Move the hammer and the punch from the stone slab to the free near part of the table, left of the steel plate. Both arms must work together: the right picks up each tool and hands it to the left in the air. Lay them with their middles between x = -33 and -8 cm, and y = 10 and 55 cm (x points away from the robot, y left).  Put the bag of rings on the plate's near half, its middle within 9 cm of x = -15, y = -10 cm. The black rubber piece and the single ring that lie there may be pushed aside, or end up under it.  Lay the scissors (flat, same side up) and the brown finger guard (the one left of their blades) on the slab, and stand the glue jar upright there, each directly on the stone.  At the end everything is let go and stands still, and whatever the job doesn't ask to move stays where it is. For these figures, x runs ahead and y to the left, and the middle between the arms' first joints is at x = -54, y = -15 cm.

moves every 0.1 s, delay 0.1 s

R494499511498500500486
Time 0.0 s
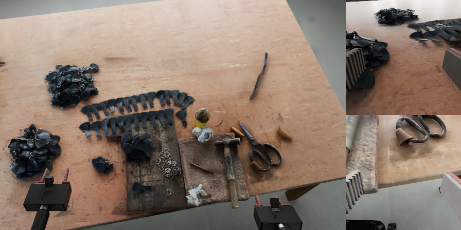C561 R595798325500564577600500499070e608779210 L392791351499534594600502501071e392783211

R489496521495499499486 L498502498
R481493537492499499492 L498503498
R476492548490499499500 L499502499
R472490555490499499500
R472492555489499499500
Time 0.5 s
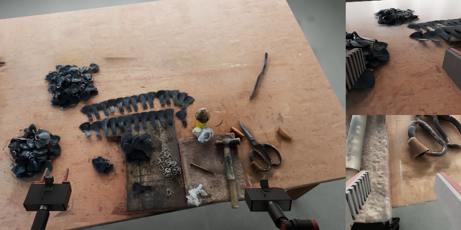C561 R585797344499576565600500501057e600789246 L392791351499534594600502501071e392783211

R472494556489499500500
R472496556489499500500
R473498552489499499500
R475499549489499499500
R481500538492499499500
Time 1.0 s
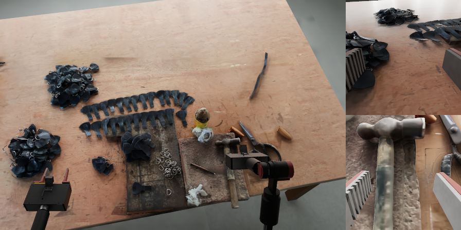C561 R569798372497589546600501505057e587781285 L392791351499534594600502501071e392783211

R487499528495500499500
R496498514
R501499503
R504499500
R504499500
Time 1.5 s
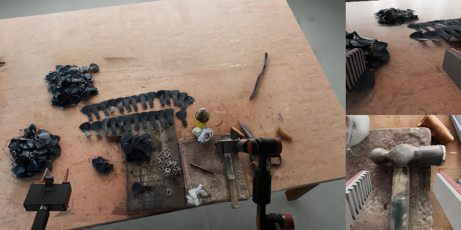C561 R565798380497591542600501507057e583774296 L392791351499534594600502501071e392783211

R504499500
R503499499
R502499500
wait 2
R499509502500501500487
R498519504500502500487
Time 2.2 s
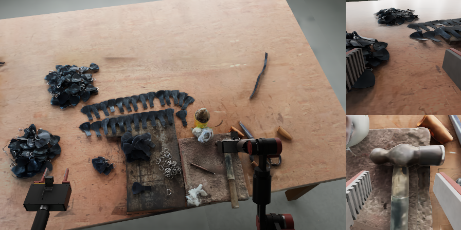C561 R565798380497590543600500505051e583775295 L392791351499534594600502501071e392783211

R498528503500502500494
R498532503500502500500
R499527501
R500519500
R500509500
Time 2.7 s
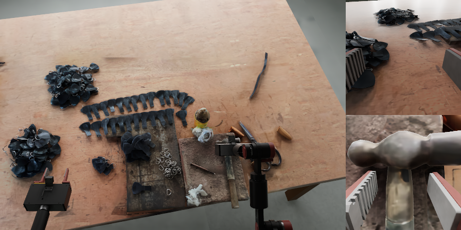C561 R565812381498590543600500503046e583778291 L392791351499534594600502501071e392783211

R500503499
hold
hold
R500501501
R500502501
R500502500
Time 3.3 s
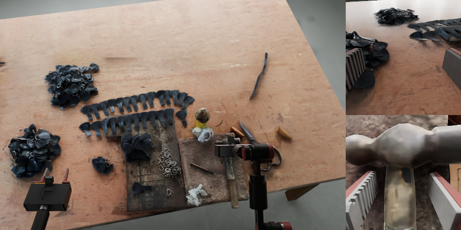C561 R565813381498590543600500503046e583779290 L392791351499534594600502501071e392783211

R500503500
R500504500
R500503500
R500503500
R500503500
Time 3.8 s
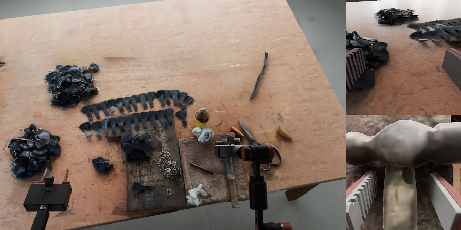C561 R565814381498590543600501503046e583779289 L392791351499534594600502501071e392783211

R500502500
R500500500
hold
R500500499
R500500499
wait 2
R500500500500500500460 L500500500500500500481
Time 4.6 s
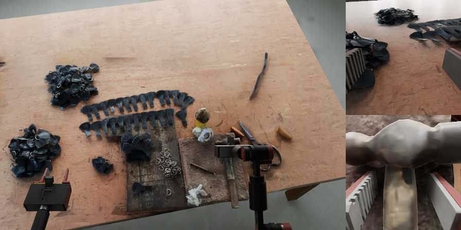C561 R565814381498590543600501502046e583780289 L392791351499534594600502501071e392783211

R500500500500500500460 L500500500500500500481
R500500500500500500464 L500500500500500500489
R500499500500500500476
R500500500500500500478
R500500500500500500478
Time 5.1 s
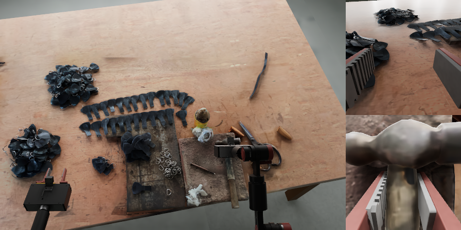C561 R565814381498590543600501502023e582779290 L392791351499534594600502501053e392785214

R500500500500500500478
R500489500 L508496508499501497500
R500478500 L517492516497503494500
R498464500500500502490 L530485526496505489500
R496451501500500503490 L539482532495506485500
R482450502500500512490 L545479533494508483500
R469453502500499522490 L549479530493509481500e490509569
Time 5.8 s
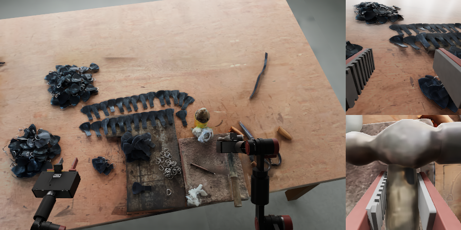C561 R562797380492591541600508502023e581775295 L408785363515542590598480493053e389790235

R462466501499499527490 L553480525492509479500
R460478501499500528490 L554481521492509479500
R458483501499499529490 L556482516491510477500
R459483501499499530490 L558484511491511476500
R459482500498499529490 L558485505491511476500
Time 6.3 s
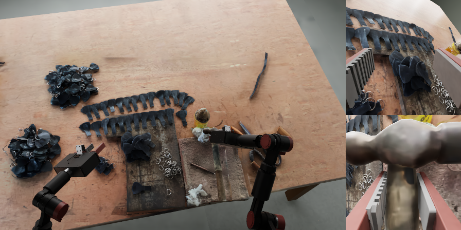C561 R541784381447575540582557503023e574772297 L438777372549543576579441483053e391791261

R459482500498499529490 L557487501491510476500
R459482500499500530490 L557488499491510475500
R459482500498500530490 L557488497490511475500
R459482500498499529490 L556488497490511476500
R460481500499499529490 L556488497490510476500
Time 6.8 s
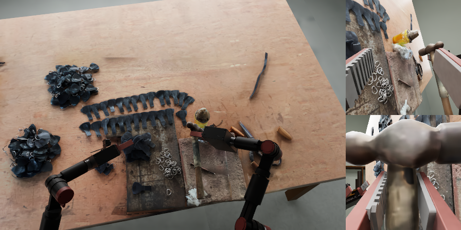C561 R520775382416538538542591500023e564773291 L468771370578528556542410486053e399790270

R462482500499500528490 L556488496490510475500
R465483500498500526490 L556488496490510475500
R473487500499499520490 L552490501492508480500
R481490500499499515490 L548492505494506485500
R491495500499500508490 L539494508497503492500
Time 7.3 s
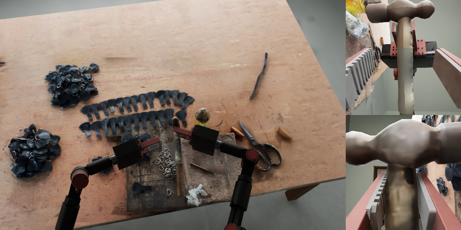C561 R504768382407502537502600499023e555772287 L496767370592503540503400499053e411788274

R497498500 L532496511499501497500
L526498511
L521499509
L511499505
L503499502
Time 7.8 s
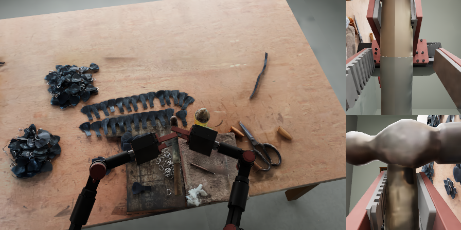C561 R504767382407501537500600499023e554772286 L509766374592500539500400500053e419785279

hold
hold
hold
L499503500500500500460
L499507500500500500460
L499505500500500500460
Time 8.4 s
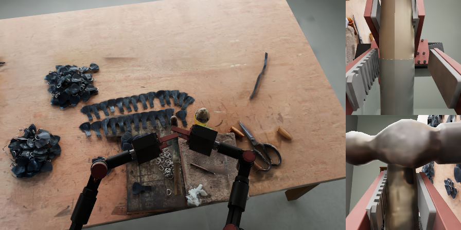C561 R504767382407500537500600499023e554772286 L509767374592500539501400499032e419784279

L500501500500500500468
L500500500500500500473
L500500500500500500473
L500500500500500500473
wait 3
R500500500500500500524
R500500500500500500524
R500500500500500500520
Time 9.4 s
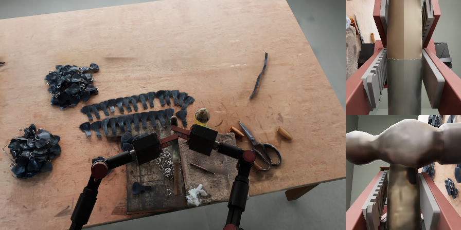C561 R503767382407500537500600499039e554772286 L508769374592501539501400501027e419785279

R500500500500500500507
hold
hold
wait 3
R511500496 L489500495
R522500491 L478500490
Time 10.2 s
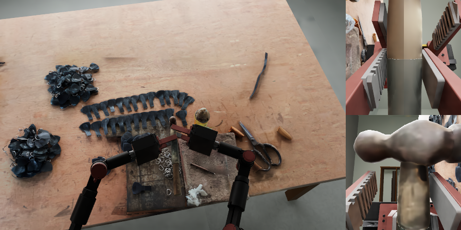C561 R504765381407499537499600500046e556772287 L507768373592501539501400500027e415785278

R533504486504497494500 L465504483503503503490
R541508482508494490500 L456507478505506506490
R533512486512491485500 L454510476509511512490
R520515489515489481500 L454515476513515516490
R514515491515488480500 L458514477515516517490
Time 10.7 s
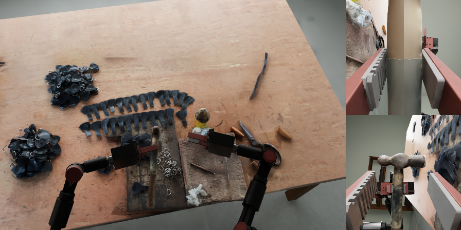C561 R521770374405513527519597518046e567775290 L485773362596511524515402485027e397786279

R512516491515488480500 L460514478515516518490
R512516492515488480500 L461514479515516518490
R512516492515488480500 L460514479515516517490
R513516492515488480500 L461514479515516517490
R513516492515488480500 L461515479515516518490
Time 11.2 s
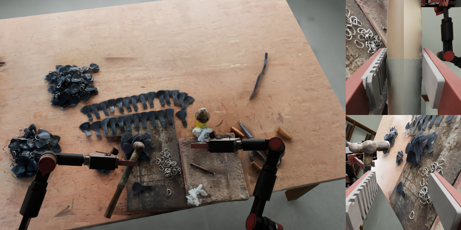C561 R526778369411543513543575550046e577773296 L464781351592538503534420451027e376779286

R513516492515488480500 L460515479515516518490
R513515492515488480500 L460515479514516518490
R513515492516488480500 L460514479514516518490
R513516492516488480500 L460514479515516517490
R512516492515488481500 L460515479515516517490
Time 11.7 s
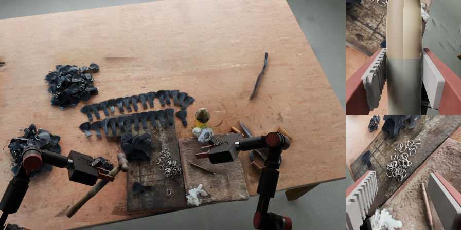C561 R532786364429570511550538578046e582773297 L443788339575566491534450420027e361770289

R513515492515488481500 L460515479515515518490
R512516493514489481500 L460515480515515518490
R512516494513490482500 L459515480515516518490
R508520495509493488500 L460517480514515518490
R505523497505496494500 L461519480514515517490
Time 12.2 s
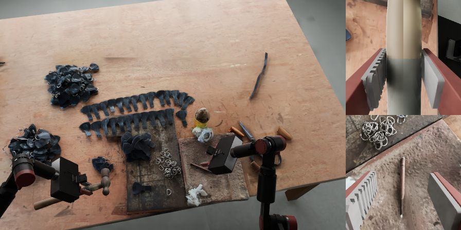C561 R537794361451585519540503592046e586775295 L422795329548588496518485403027e350765284

R502515499502499497500 L469527484511512514490
R501504500 L476535487508508511490
L487537493504503505490
L495536497
L499532499
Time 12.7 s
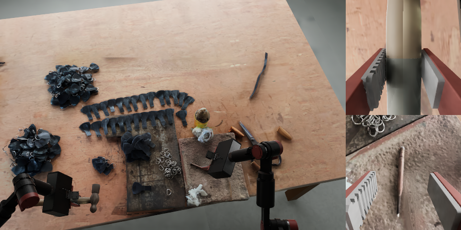C561 R538799360453586519539501592046e587777292 L412812324534594501505500400027e345766273

L499528499
L499520500
L500513500
L500506500
L499502500
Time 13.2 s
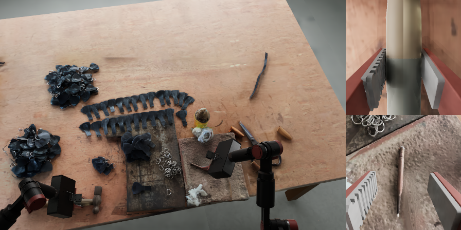C561 R538799360453586519539501592046e587778292 L412820325534594503504501400027e346769269

hold
hold
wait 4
R501510498500501500482 L499501499499500501515
R503520495500503500482 L499501499499500501515
R504530494499503500490 L499501500500499500512
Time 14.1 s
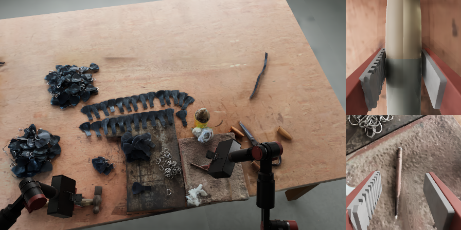C561 R538802360453586521541500591031e587779290 L412820324534594502504501400040e346769269

R503536495500503500500
R502529497 L499489499
R501521498 L500477500
R500510500 L503464501
R500503500 L504455502
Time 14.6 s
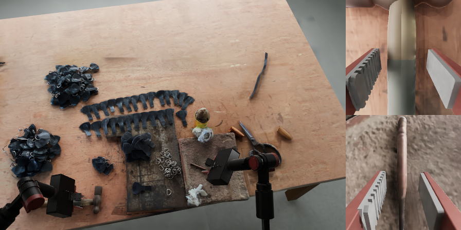C561 R539814359454586523544500590029e588784282 L413812324535594502505500400041e347767274

L516456508
L527461513
L529470513
L524478511
L513488506
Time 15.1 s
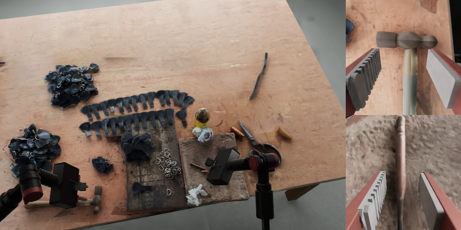C561 R539814359454586523544500590029e588784282 L424794329534594503506501400041e351763289

L504496502
hold
hold
hold
R500502500500500500471 L500500500500500500490
R500503500500500500471 L500500500500500500490
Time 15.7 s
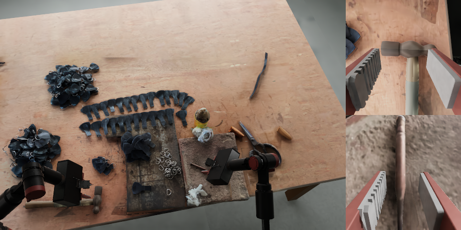C561 R539815359454586523544500590020e588784282 L425793330535594503505501400037e354763292

R500502500499500500480 L500500500500500500495
R500501500500500500492
R500500500500500500492
R500500500500500500492
R500491500
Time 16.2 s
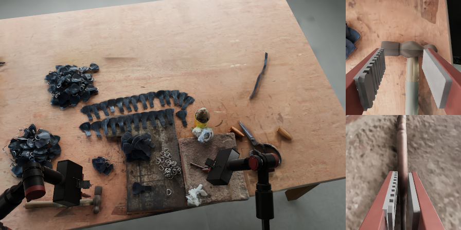C561 R539815359454586523544500590009e588783283 L425793330535594503505501400033e354763292

R500481500
R495468498500499500492
R489457498500498500492
R472462494500494500492 L510496505500501499500
R456471490501491501492 L520493509500502498500
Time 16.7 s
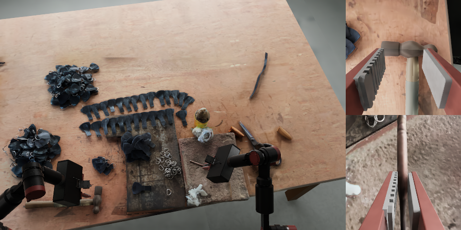C561 R535800357454587520540500592009e584779289 L425793330534594502505501400033e357762295

R447481487500490501492 L533487516500504496500
R445488487500489500492 L543483520500505495500
R444490487500489500492 L551480523500505495500
R444490486500489500492 L554479524500505494500
R448491487501490500492 L555478524501505494500
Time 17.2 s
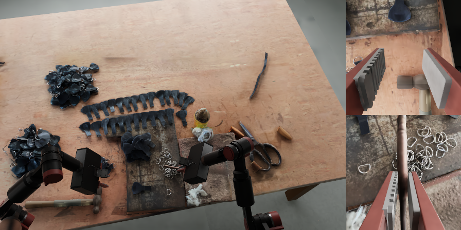C561 R506793350450586510521501598009e570773295 L448785340542591499498500400033e372759307

R453491488501491500492 L555479524501505494500
R464493491500493500492 L553488520500505495500
R473495493500494500492 L550497517500504495500
R486497497 L537514508500502497500
R496498499 L525527501
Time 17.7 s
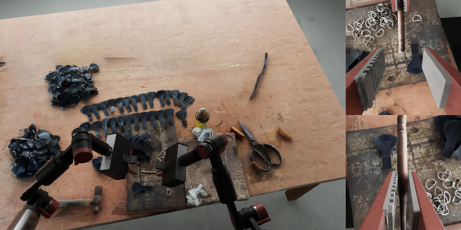C561 R489790346450586504510501600009e561768297 L475781349551586496490501400033e389756316

L514528498
L507524499
L503513499
L501503499
hold
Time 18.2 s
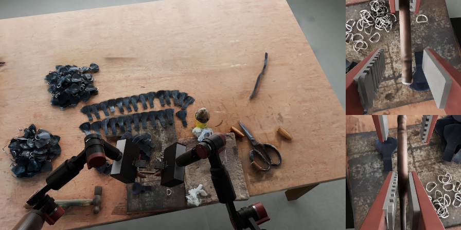C561 R489790346450586505510501600009e560767298 L478792348549587494490499400033e393760314

hold
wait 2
L500500500500501500467
L500500500500501500467
L500500500500500500476
L500500500500500500488
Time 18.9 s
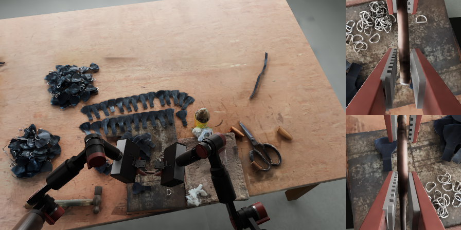C561 R489790347450586505510500599009e560767298 L478791348549587494490499401009e393760314

L500500500500500500491
L500500500500500500491
L500500500500500500491
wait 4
R500500500500500500540
R500500500500500500540
R500500500500500500540
R500500500500501500540
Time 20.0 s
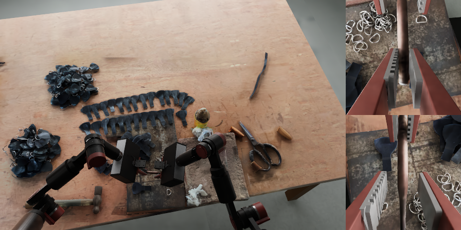C561 R489790347450586505510500599040e560767298 L478791348549587494490499401009e393760314

R500500500500500500530
R499500500500500500518
R500500501500501500505
hold
hold
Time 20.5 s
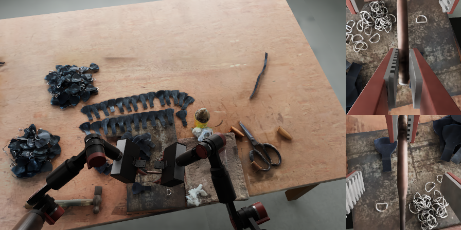C561 R489790347450586505510500599070e561767298 L478791348549587494490499401009e391760313

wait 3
R508490499 L489500501
R516480499 L478499502
R525478509500510500500 L461499504
R533479517499519500500 L450499503
R531490523499525500500 L443501502500498500492
R527500527500529499500 L441503500500497500492
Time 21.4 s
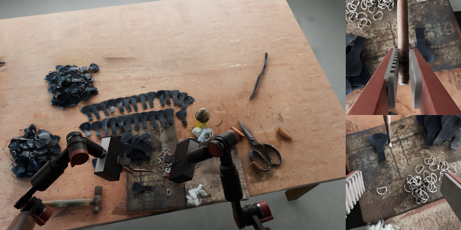C561 R502781352452586516534502594070e563767299 L458790350550586496490501400009e378761309

R526504528500530499500 L440506497500496501492
R526504528500529499500 L441508496500495500492
R525504528499529500500 L441509495500496500492
R525504528499529500500 L440509495499496501492
R526504528499529499500 L440509495499495500492
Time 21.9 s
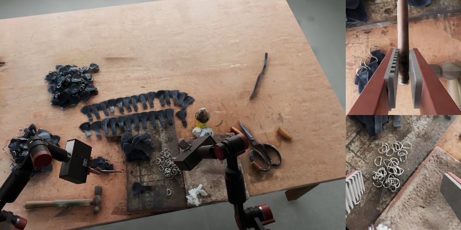C561 R516783367469588537579502562070e564768299 L427794349550587499497501400009e358761296

R526503527500529499500 L441509495500495500492
R525503527500529499500 L442510495500495501492
R525504527499529499500e488491504 L443510495499495500492
R525503527499529499500e487488506 L451517496499496500492
R525503527499530499500 L459524496500497500492
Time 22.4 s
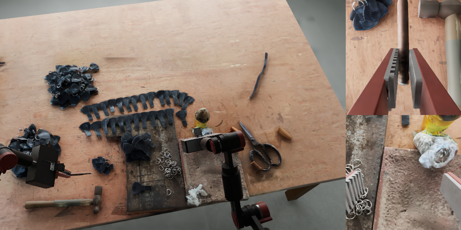C561 R530786381494589545599501510070e561764301 L396800347549587503505501400009e345760282

R524502526500528499500 L476530497
R523502525500526499500 L491535498
R517506518500519499500 L499532499
R511510512500512499500 L500528499
R505507506500506500500 L500519500
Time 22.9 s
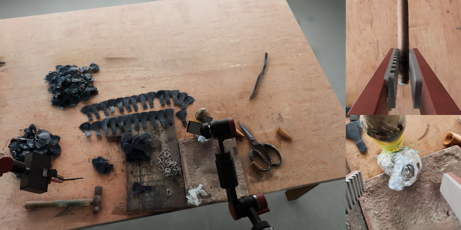C561 R540789392514589543595500469070e558758305 L391815347550586504507501400009e344763276

R501501502 L500513500
R500499500e494499498 L500506500
Re495499497
hold
hold
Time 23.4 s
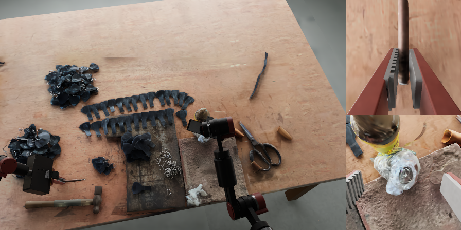C561 R541789392514589543595500468070e557757305 L391818347550586504507500400009e345764275

hold
R500513501 L500500500500500500540
R502525502 L500500500500500500540
R503536504 L500500500500500500540
R504541506499501500500 L500500500500500500540
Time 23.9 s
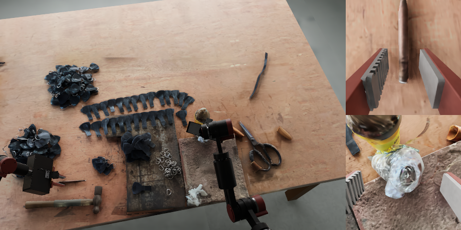C561 R541798394514589544595501468070e557759303 L391818347550586504507500400040e344764275

R503534505 L500487500500500500530
R502524505 L500474500500500500518
R501512503 L493461500500500500506
R501503500 L486452500
L478453501
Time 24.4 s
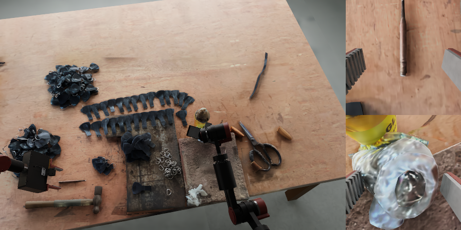C561 R542809396514589543595501467070e558762302 L388804346550586504507500400070e342759277

L473458501
Re494500497 L477468501
Re494500497 L483476501
L492488500
L498496500
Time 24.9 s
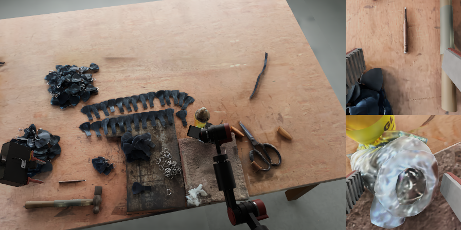C561 R542809396514589543594501467070e558762301 L378789347550587504507501400070e337751279

hold
hold
R500500501500500500460
R500500500500500500460
R500500500500500500460
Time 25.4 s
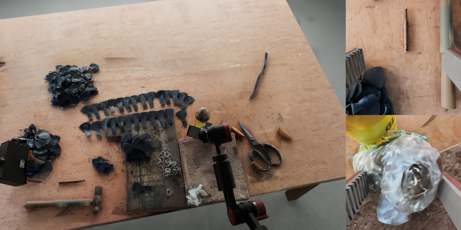C561 R541808396514589543594501467052e557762301 L378789347550587504507501400070e336751280

R500500500500500500460
R500500500500500500460
R500501500500500500460
R500500500500500500460
R500500500500500500460
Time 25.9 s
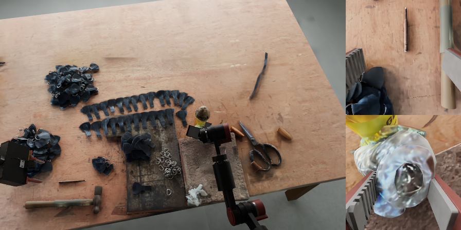C561 R541808396514589543594501467042e557762301 L378789347550587504507501400070e336751280

R499490497
R498479493
R491468484502497501490
R484462477503494502490
R472474466505486504490
R463488457507480505490
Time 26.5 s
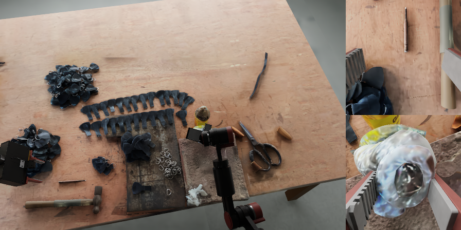C561 R536794386507587548597504478042e555766294 L378789347550587504507501400070e336751280

R458498452507477506490
R458501452508476507490
R458500453508477507490
R458500452508477506490
R458499452508476506490
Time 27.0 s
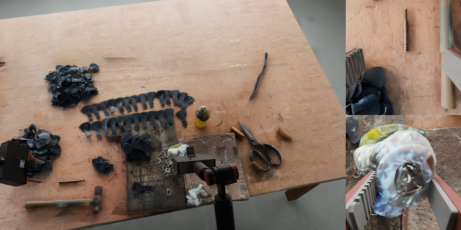C561 R513794361475579556596515523042e555781272 L378789347550587504507501400070e336751280

R459499452508476507490
R461503455507478507490
R462506457507479506490
R474519470505486504490
R487531484502492502490
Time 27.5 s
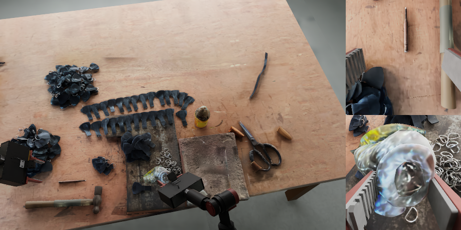C561 R493797339446568551578517560042e562788255 L378789347550587504507501400070e336751280

R495532493501497501490
R499528498e508503484
R500520500
R499513500
R499505500
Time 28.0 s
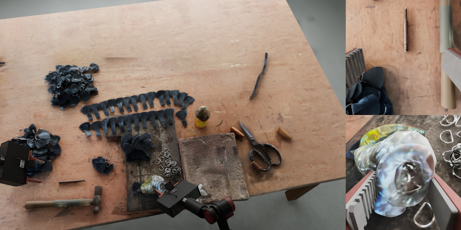C561 R492810338445567550577518561042e568791247 L378789347550587504507501400070e336751280

hold
hold
hold
R500500500500500500530
R500500500500500500530
R500500500500500500525
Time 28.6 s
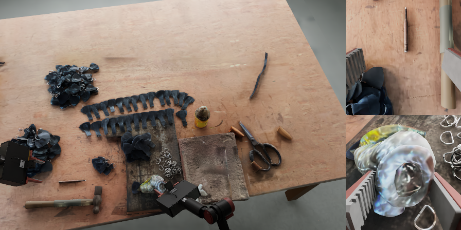C561 R492810338445567550577518561057e568791247 L378789347550587504507501400070e336751280

R500500500500500500513
R503489498
R505478495
R513465495
R521457496499500499500
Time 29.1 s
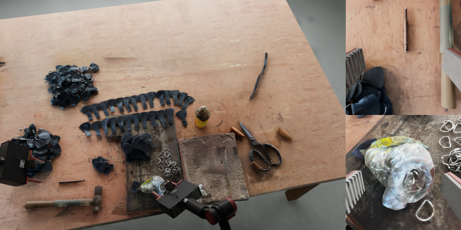C561 R495802336445567550577517562070e568790250 L378789347550587504507501400070e336751280

R537469508497501497500
R550485519497501495500
R556496525496502494500
R556500526496502494500
R556500527496501494500
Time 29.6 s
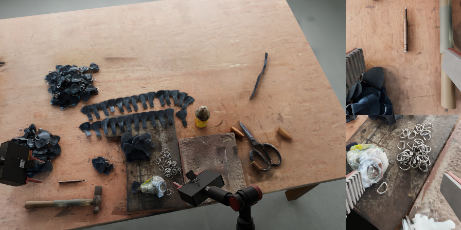C561 R519793344452574546579515559070e573789264 L378789347550587504507501400070e336751280

R557501527496501494500
R557501527496502494500
R557501526496502494500
R557500526496502494500
R557501526496502494500
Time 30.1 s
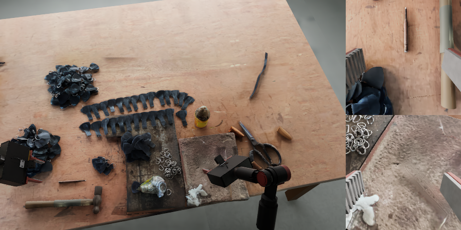C561 R549794358461583541582510556070e588784280 L378789347550587504507501400070e336751280

R557501527496502494500
R557500526496502494500
R557500526496501494500
R557501526496501494500
R557500526496502494500
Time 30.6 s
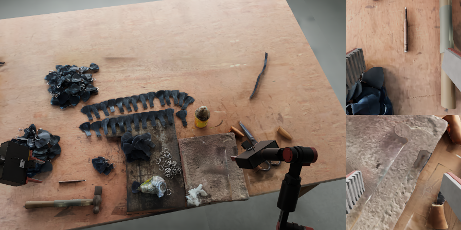C561 R579795371471589535584506555070e602775292 L378789347550587504507501400070e336751280

R557500526496502494500
R554501525496502494500
R551502523497502494500
R534510515498501496500
R520518508
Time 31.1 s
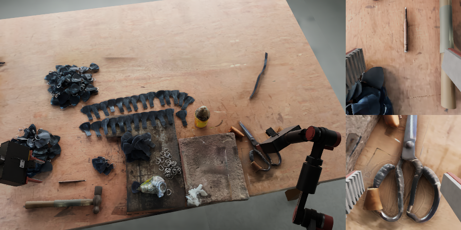C561 R605796383481593531586500552070e613765300 L378789347550587504507501400070e336751280

R508513503
R502504501
hold
hold
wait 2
R500507496499502499484
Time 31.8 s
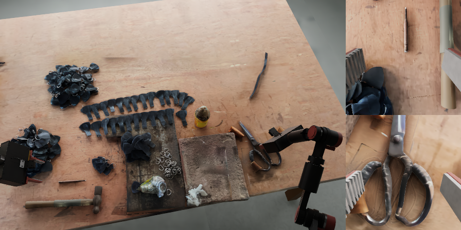C561 R606801383480593530586501552070e614766299 L378789347550587504507501400070e336751280

R499515492499502499484
R498526488500502500491
R498533486500503500500
R498534488
R498530494500501500500
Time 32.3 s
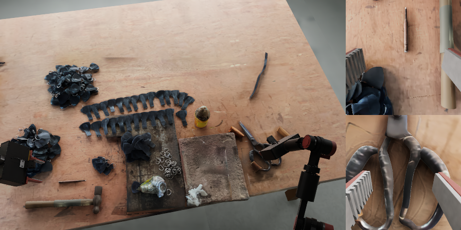C561 R607814378484594530588500548055e613771293 L378789347550587504507501400070e336751280

R499523498
R499517499
R500509499
R500502500
hold
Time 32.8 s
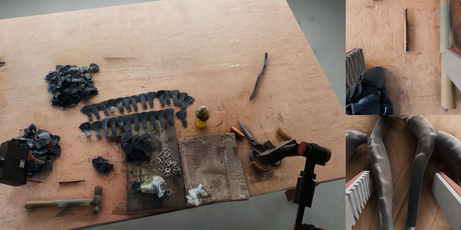C561 R607820378484594531588500547055e613774289 L378789347550587504507501400070e336751280

hold
hold
R499500500500500500460
R500500500500500500460
R500500500500500501460
R500500500500500500460
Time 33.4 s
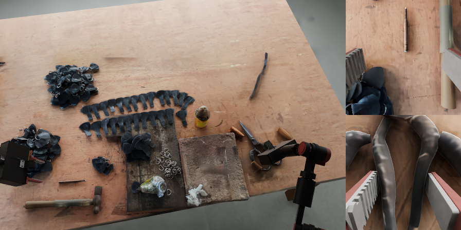C561 R606820378483594531588500547042e613774289 L378789347550587504507501400070e336751280

R500500500500500500460
R500500500500501500460
R500489500
R500479500
R495466498
R489455496
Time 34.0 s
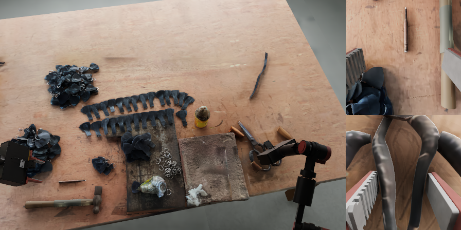C561 R605814376484594529588501548042e611774290 L378789347550587504507501400070e336751280

R469470486501502500490
R452488477501503500490
R444498473500503500490
R444500473499503500490
R443500473500503500490
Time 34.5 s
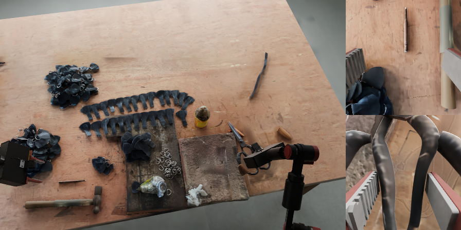C561 R582805365485594530590500543042e602778289 L378789347550587504507501400070e336751280

R443500473500503500490
R447503474500503500490
R451505477500503500490
R470516486
R488525495
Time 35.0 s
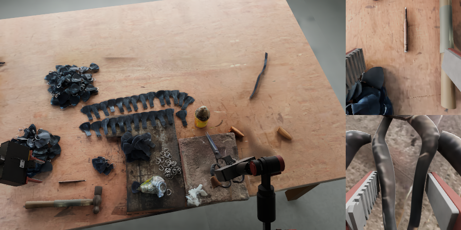C561 R556808354486594531592501539042e589783283 L378789347550587504507501400070e336751280

R498523498
R500517499
R501508500
hold
hold
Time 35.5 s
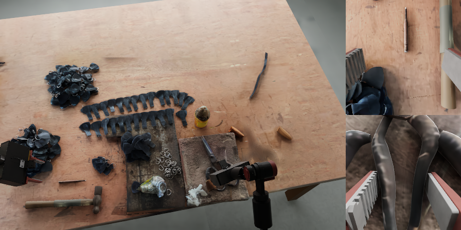C561 R556815354487594531592500538042e587786278 L378789347550587504507501400070e336751280

hold
R500499500500500500514
R500500500500500500513
R500500500500500500511
hold
R500489500
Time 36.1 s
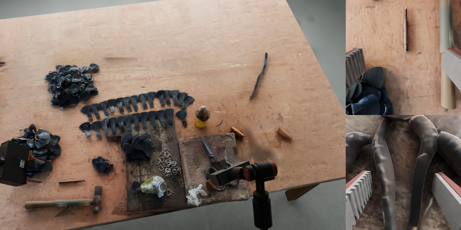C561 R556815354487594531592500538054e588785280 L378789347550587504507501400070e336751280

R500478500
R504468510501498501500
R509464518502495501500
R517478535503490502500
R524495548504485502500
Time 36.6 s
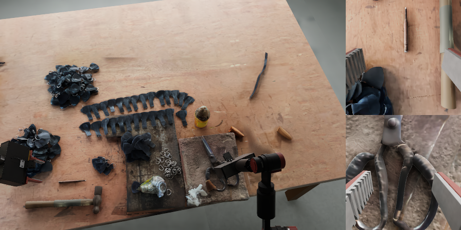C561 R560802362483593532589500546054e590779289 L378789347550587504507501400070e336751280

R527500553504485503500
R527500553504485503500
R527500553504485503500
R527500553504485503500
R524499548504486502500
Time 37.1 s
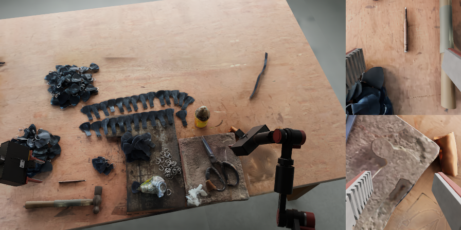C561 R575803390469590532571500570054e601767302 L378789347550587504507501400070e336751280

R522499543504488502500
R516499532503491502500
R511498523502494502500
R505498512501497501500
R501498504
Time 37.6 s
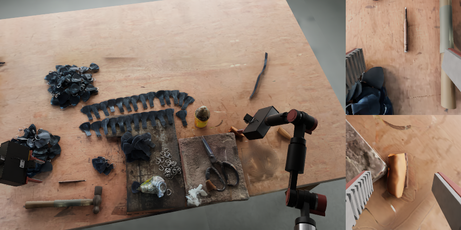C561 R583803405462587531560497580054e605753312 L378789347550587504507501400070e336751280

hold
hold
hold
R501508495498501499482
R503517491497503498482
R503527488496504498489
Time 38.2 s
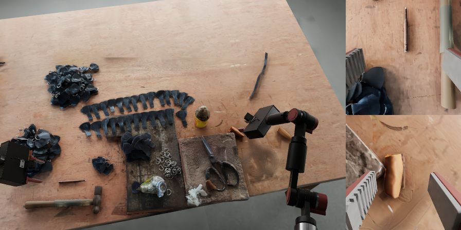C561 R583806403463588530561499579039e605754312 L378789347550587504507501400070e336751280

R503533487496505497500
R502529492498503498500
R500523497
R498515501
R495510503
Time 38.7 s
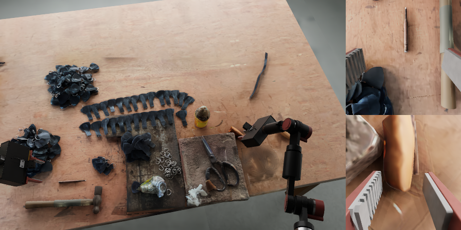C561 R584819400467590529565500576037e604759309 L378789347550587504507501400070e336751280

R496505502
R499501501
hold
hold
R499500500499500500463
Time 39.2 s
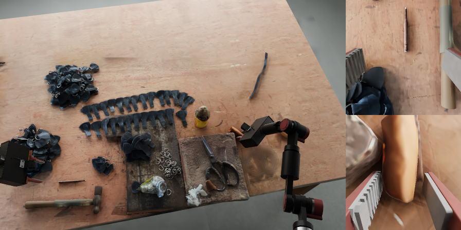C561 R583820401467590528565500576037e603758309 L378789347550587504507501400070e336751280

R500500500499500500463
R500500500500500500473
R500501500500500500481
R500500500500500500481
R500500500500500500481
R500490500
R501479501
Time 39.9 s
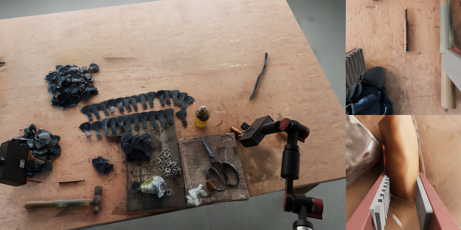C561 R583819400467590527565501576020e603759309 L378789347550587504507501400070e336751280

R494472494500501500490
R486469485500502500490
R472483471500504499490
R463497460500506499490
R466510462499504500490
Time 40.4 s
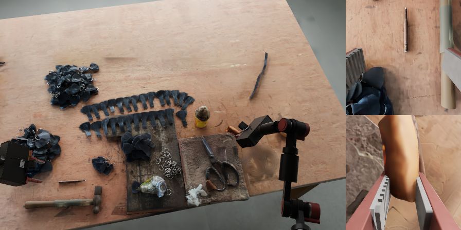C561 R573807390469590530570500571020e601765304 L378789347550587504507501400070e336751280

R475514472500503500490
R487516486
R495516496
R500509499
R500503499
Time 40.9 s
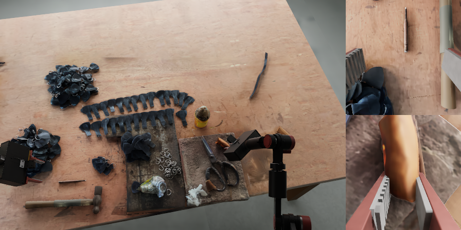C561 R565814383470590531572500570020e597774296 L378789347550587504507501400070e336751280

hold
hold
R500500500500500500540
R500500500500500500540
R500500500500500500540
R500500500500500500532
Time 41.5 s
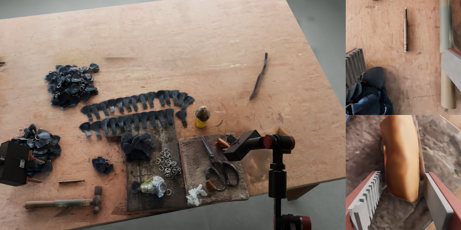C561 R565814383470590531572500570050e597774296 L378789347550587504507501400070e336751280

R501489499500500500520
R502477498500500500508
R496470504505503504500
R489466510510506507500
R480480517516509511500
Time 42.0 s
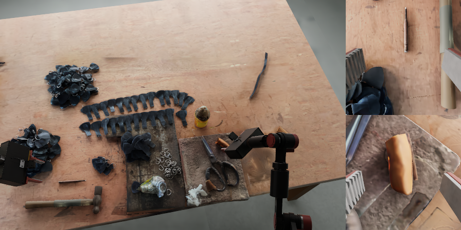C561 R565803384468587538575498566070e596775294 L378789347550587504507501400070e336751280

R473494523520511514500
R470502522521511515500
R470500523521511516500
R472500520519511515500
R475500519517510513500
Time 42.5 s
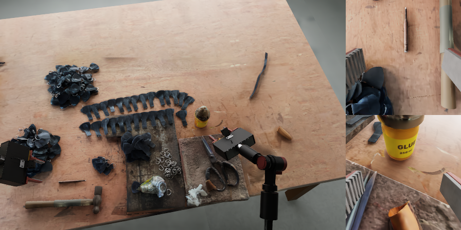C561 R551800398461554574588497548070e588785278 L378789347550587504507501400070e336751280

R481500514513507510500
R486499509509505507500
R493500504504503503500
R497500501
hold
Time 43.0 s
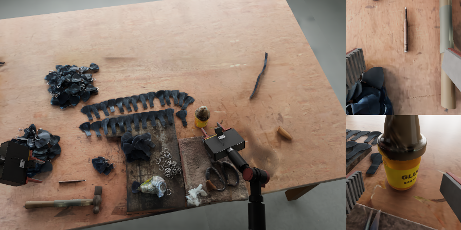C561 R545800402463539584592500540070e581788271 L378789347550587504507501400070e336751280

hold
hold
R497504506502500501500
R494508512504500502500
R491510517505500503500
R490510521506500503500
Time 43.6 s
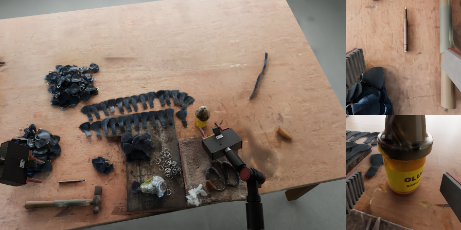C561 R542803407462534586592500540070e581787273 L378789347550587504507501400070e336751280

R491507520503500502500
R493504517
R492502516
R493501516
R493501514
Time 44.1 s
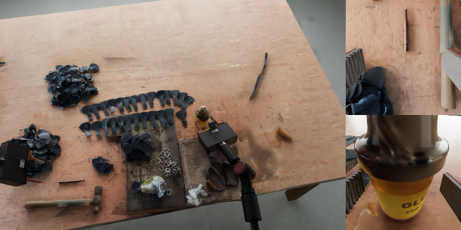C561 R539807416462532587592500540070e581784280 L378789347550587504507501400070e336751280

R494501513
R496501507
R499499502
hold
hold
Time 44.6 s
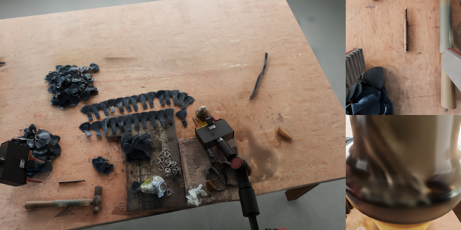C561 R538807419462532587592500540070e580782284 L378789347550587504507501400070e336751280

R500500500501500501460
R500500500501500501460
R500500500500500500460
R500500500500500500460
R500500500500500500460
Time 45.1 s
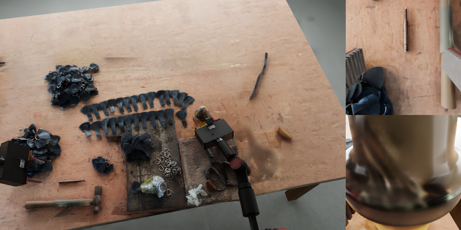C561 R537806419462531587592500540063e580782284 L378789347550587504507501400070e336751280

R500490500
R500480500
R499471492500499500490
R496464485500498500490
R492479465501495499490
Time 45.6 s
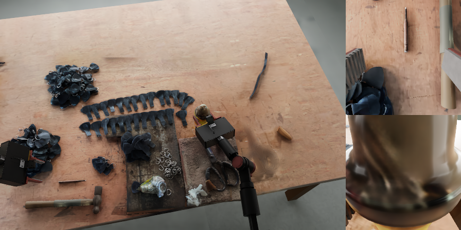C561 R536796416460531586591501542063e580784279 L378789347550587504507501400070e336751280

R489495448501493499490
R487504441499493500490
R487501442499493500490
R489503448500493500490
R491506454500494500490
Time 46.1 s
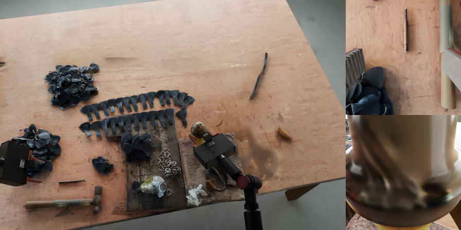C561 R529794388449531581585500553063e582790263 L378789347550587504507501400070e336751280

R495515473500497500490
R498521490
R500517497
R500513499
R500506500
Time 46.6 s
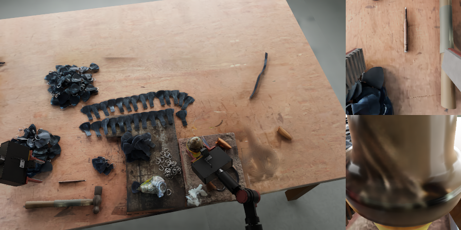C561 R527802380447531579583500556063e585792254 L378789347550587504507501400070e336751280

hold
hold
hold
R500500500500500500514
R500500500500500500508
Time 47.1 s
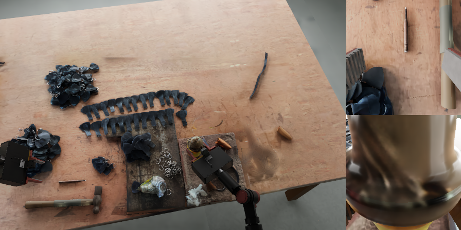C561 R527802381447530579583500556064e585792253 L378789347550587504507501400070e336751280

R500500500500500500506
hold
R505499493
R510497486
R515495479
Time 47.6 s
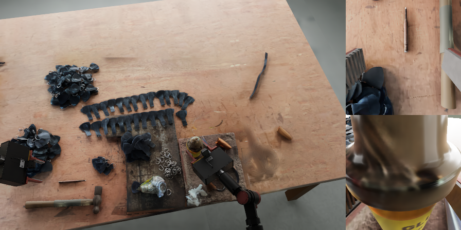C561 R528802379447530579583499556071e586792252 L378789347550587504507501400070e336751280

R518493474
R521482470496500498500
R523472467494500496500
R522468470494500495500
R520470472494500495500
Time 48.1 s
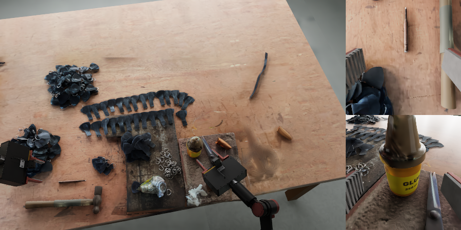C561 R539791362448538576583501556071e591792243 L378789347550587504507501400070e336751280

R515476480496500496500
R511482486497500498500
R505491493
R501497499
hold
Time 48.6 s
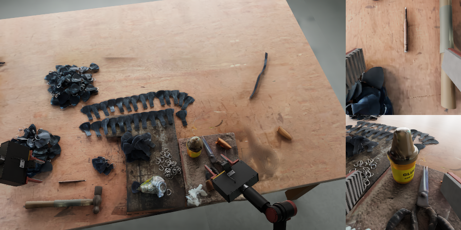C561 R544782356449543575583500556071e594792244 L378789347550587504507501400070e336751280

hold
hold
hold
hold
hold
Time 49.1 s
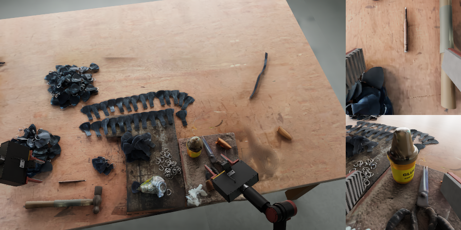C561 R544782356449543575583501556071e594792244 L378789347550587504507501400070e336751280

hold
hold
hold
hold
hold
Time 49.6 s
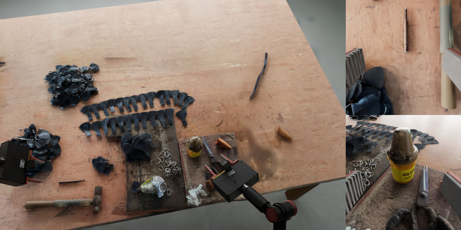C561 R544782356449543575583501556071e594792244 L378789347550587504507501400070e336751280

hold
hold
hold
hold
hold
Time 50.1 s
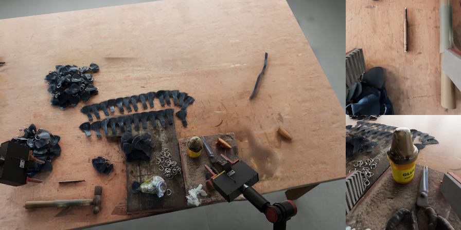C561 R544782356449543575583501556071e594792244 L378789347550587504507501400070e336751280

done
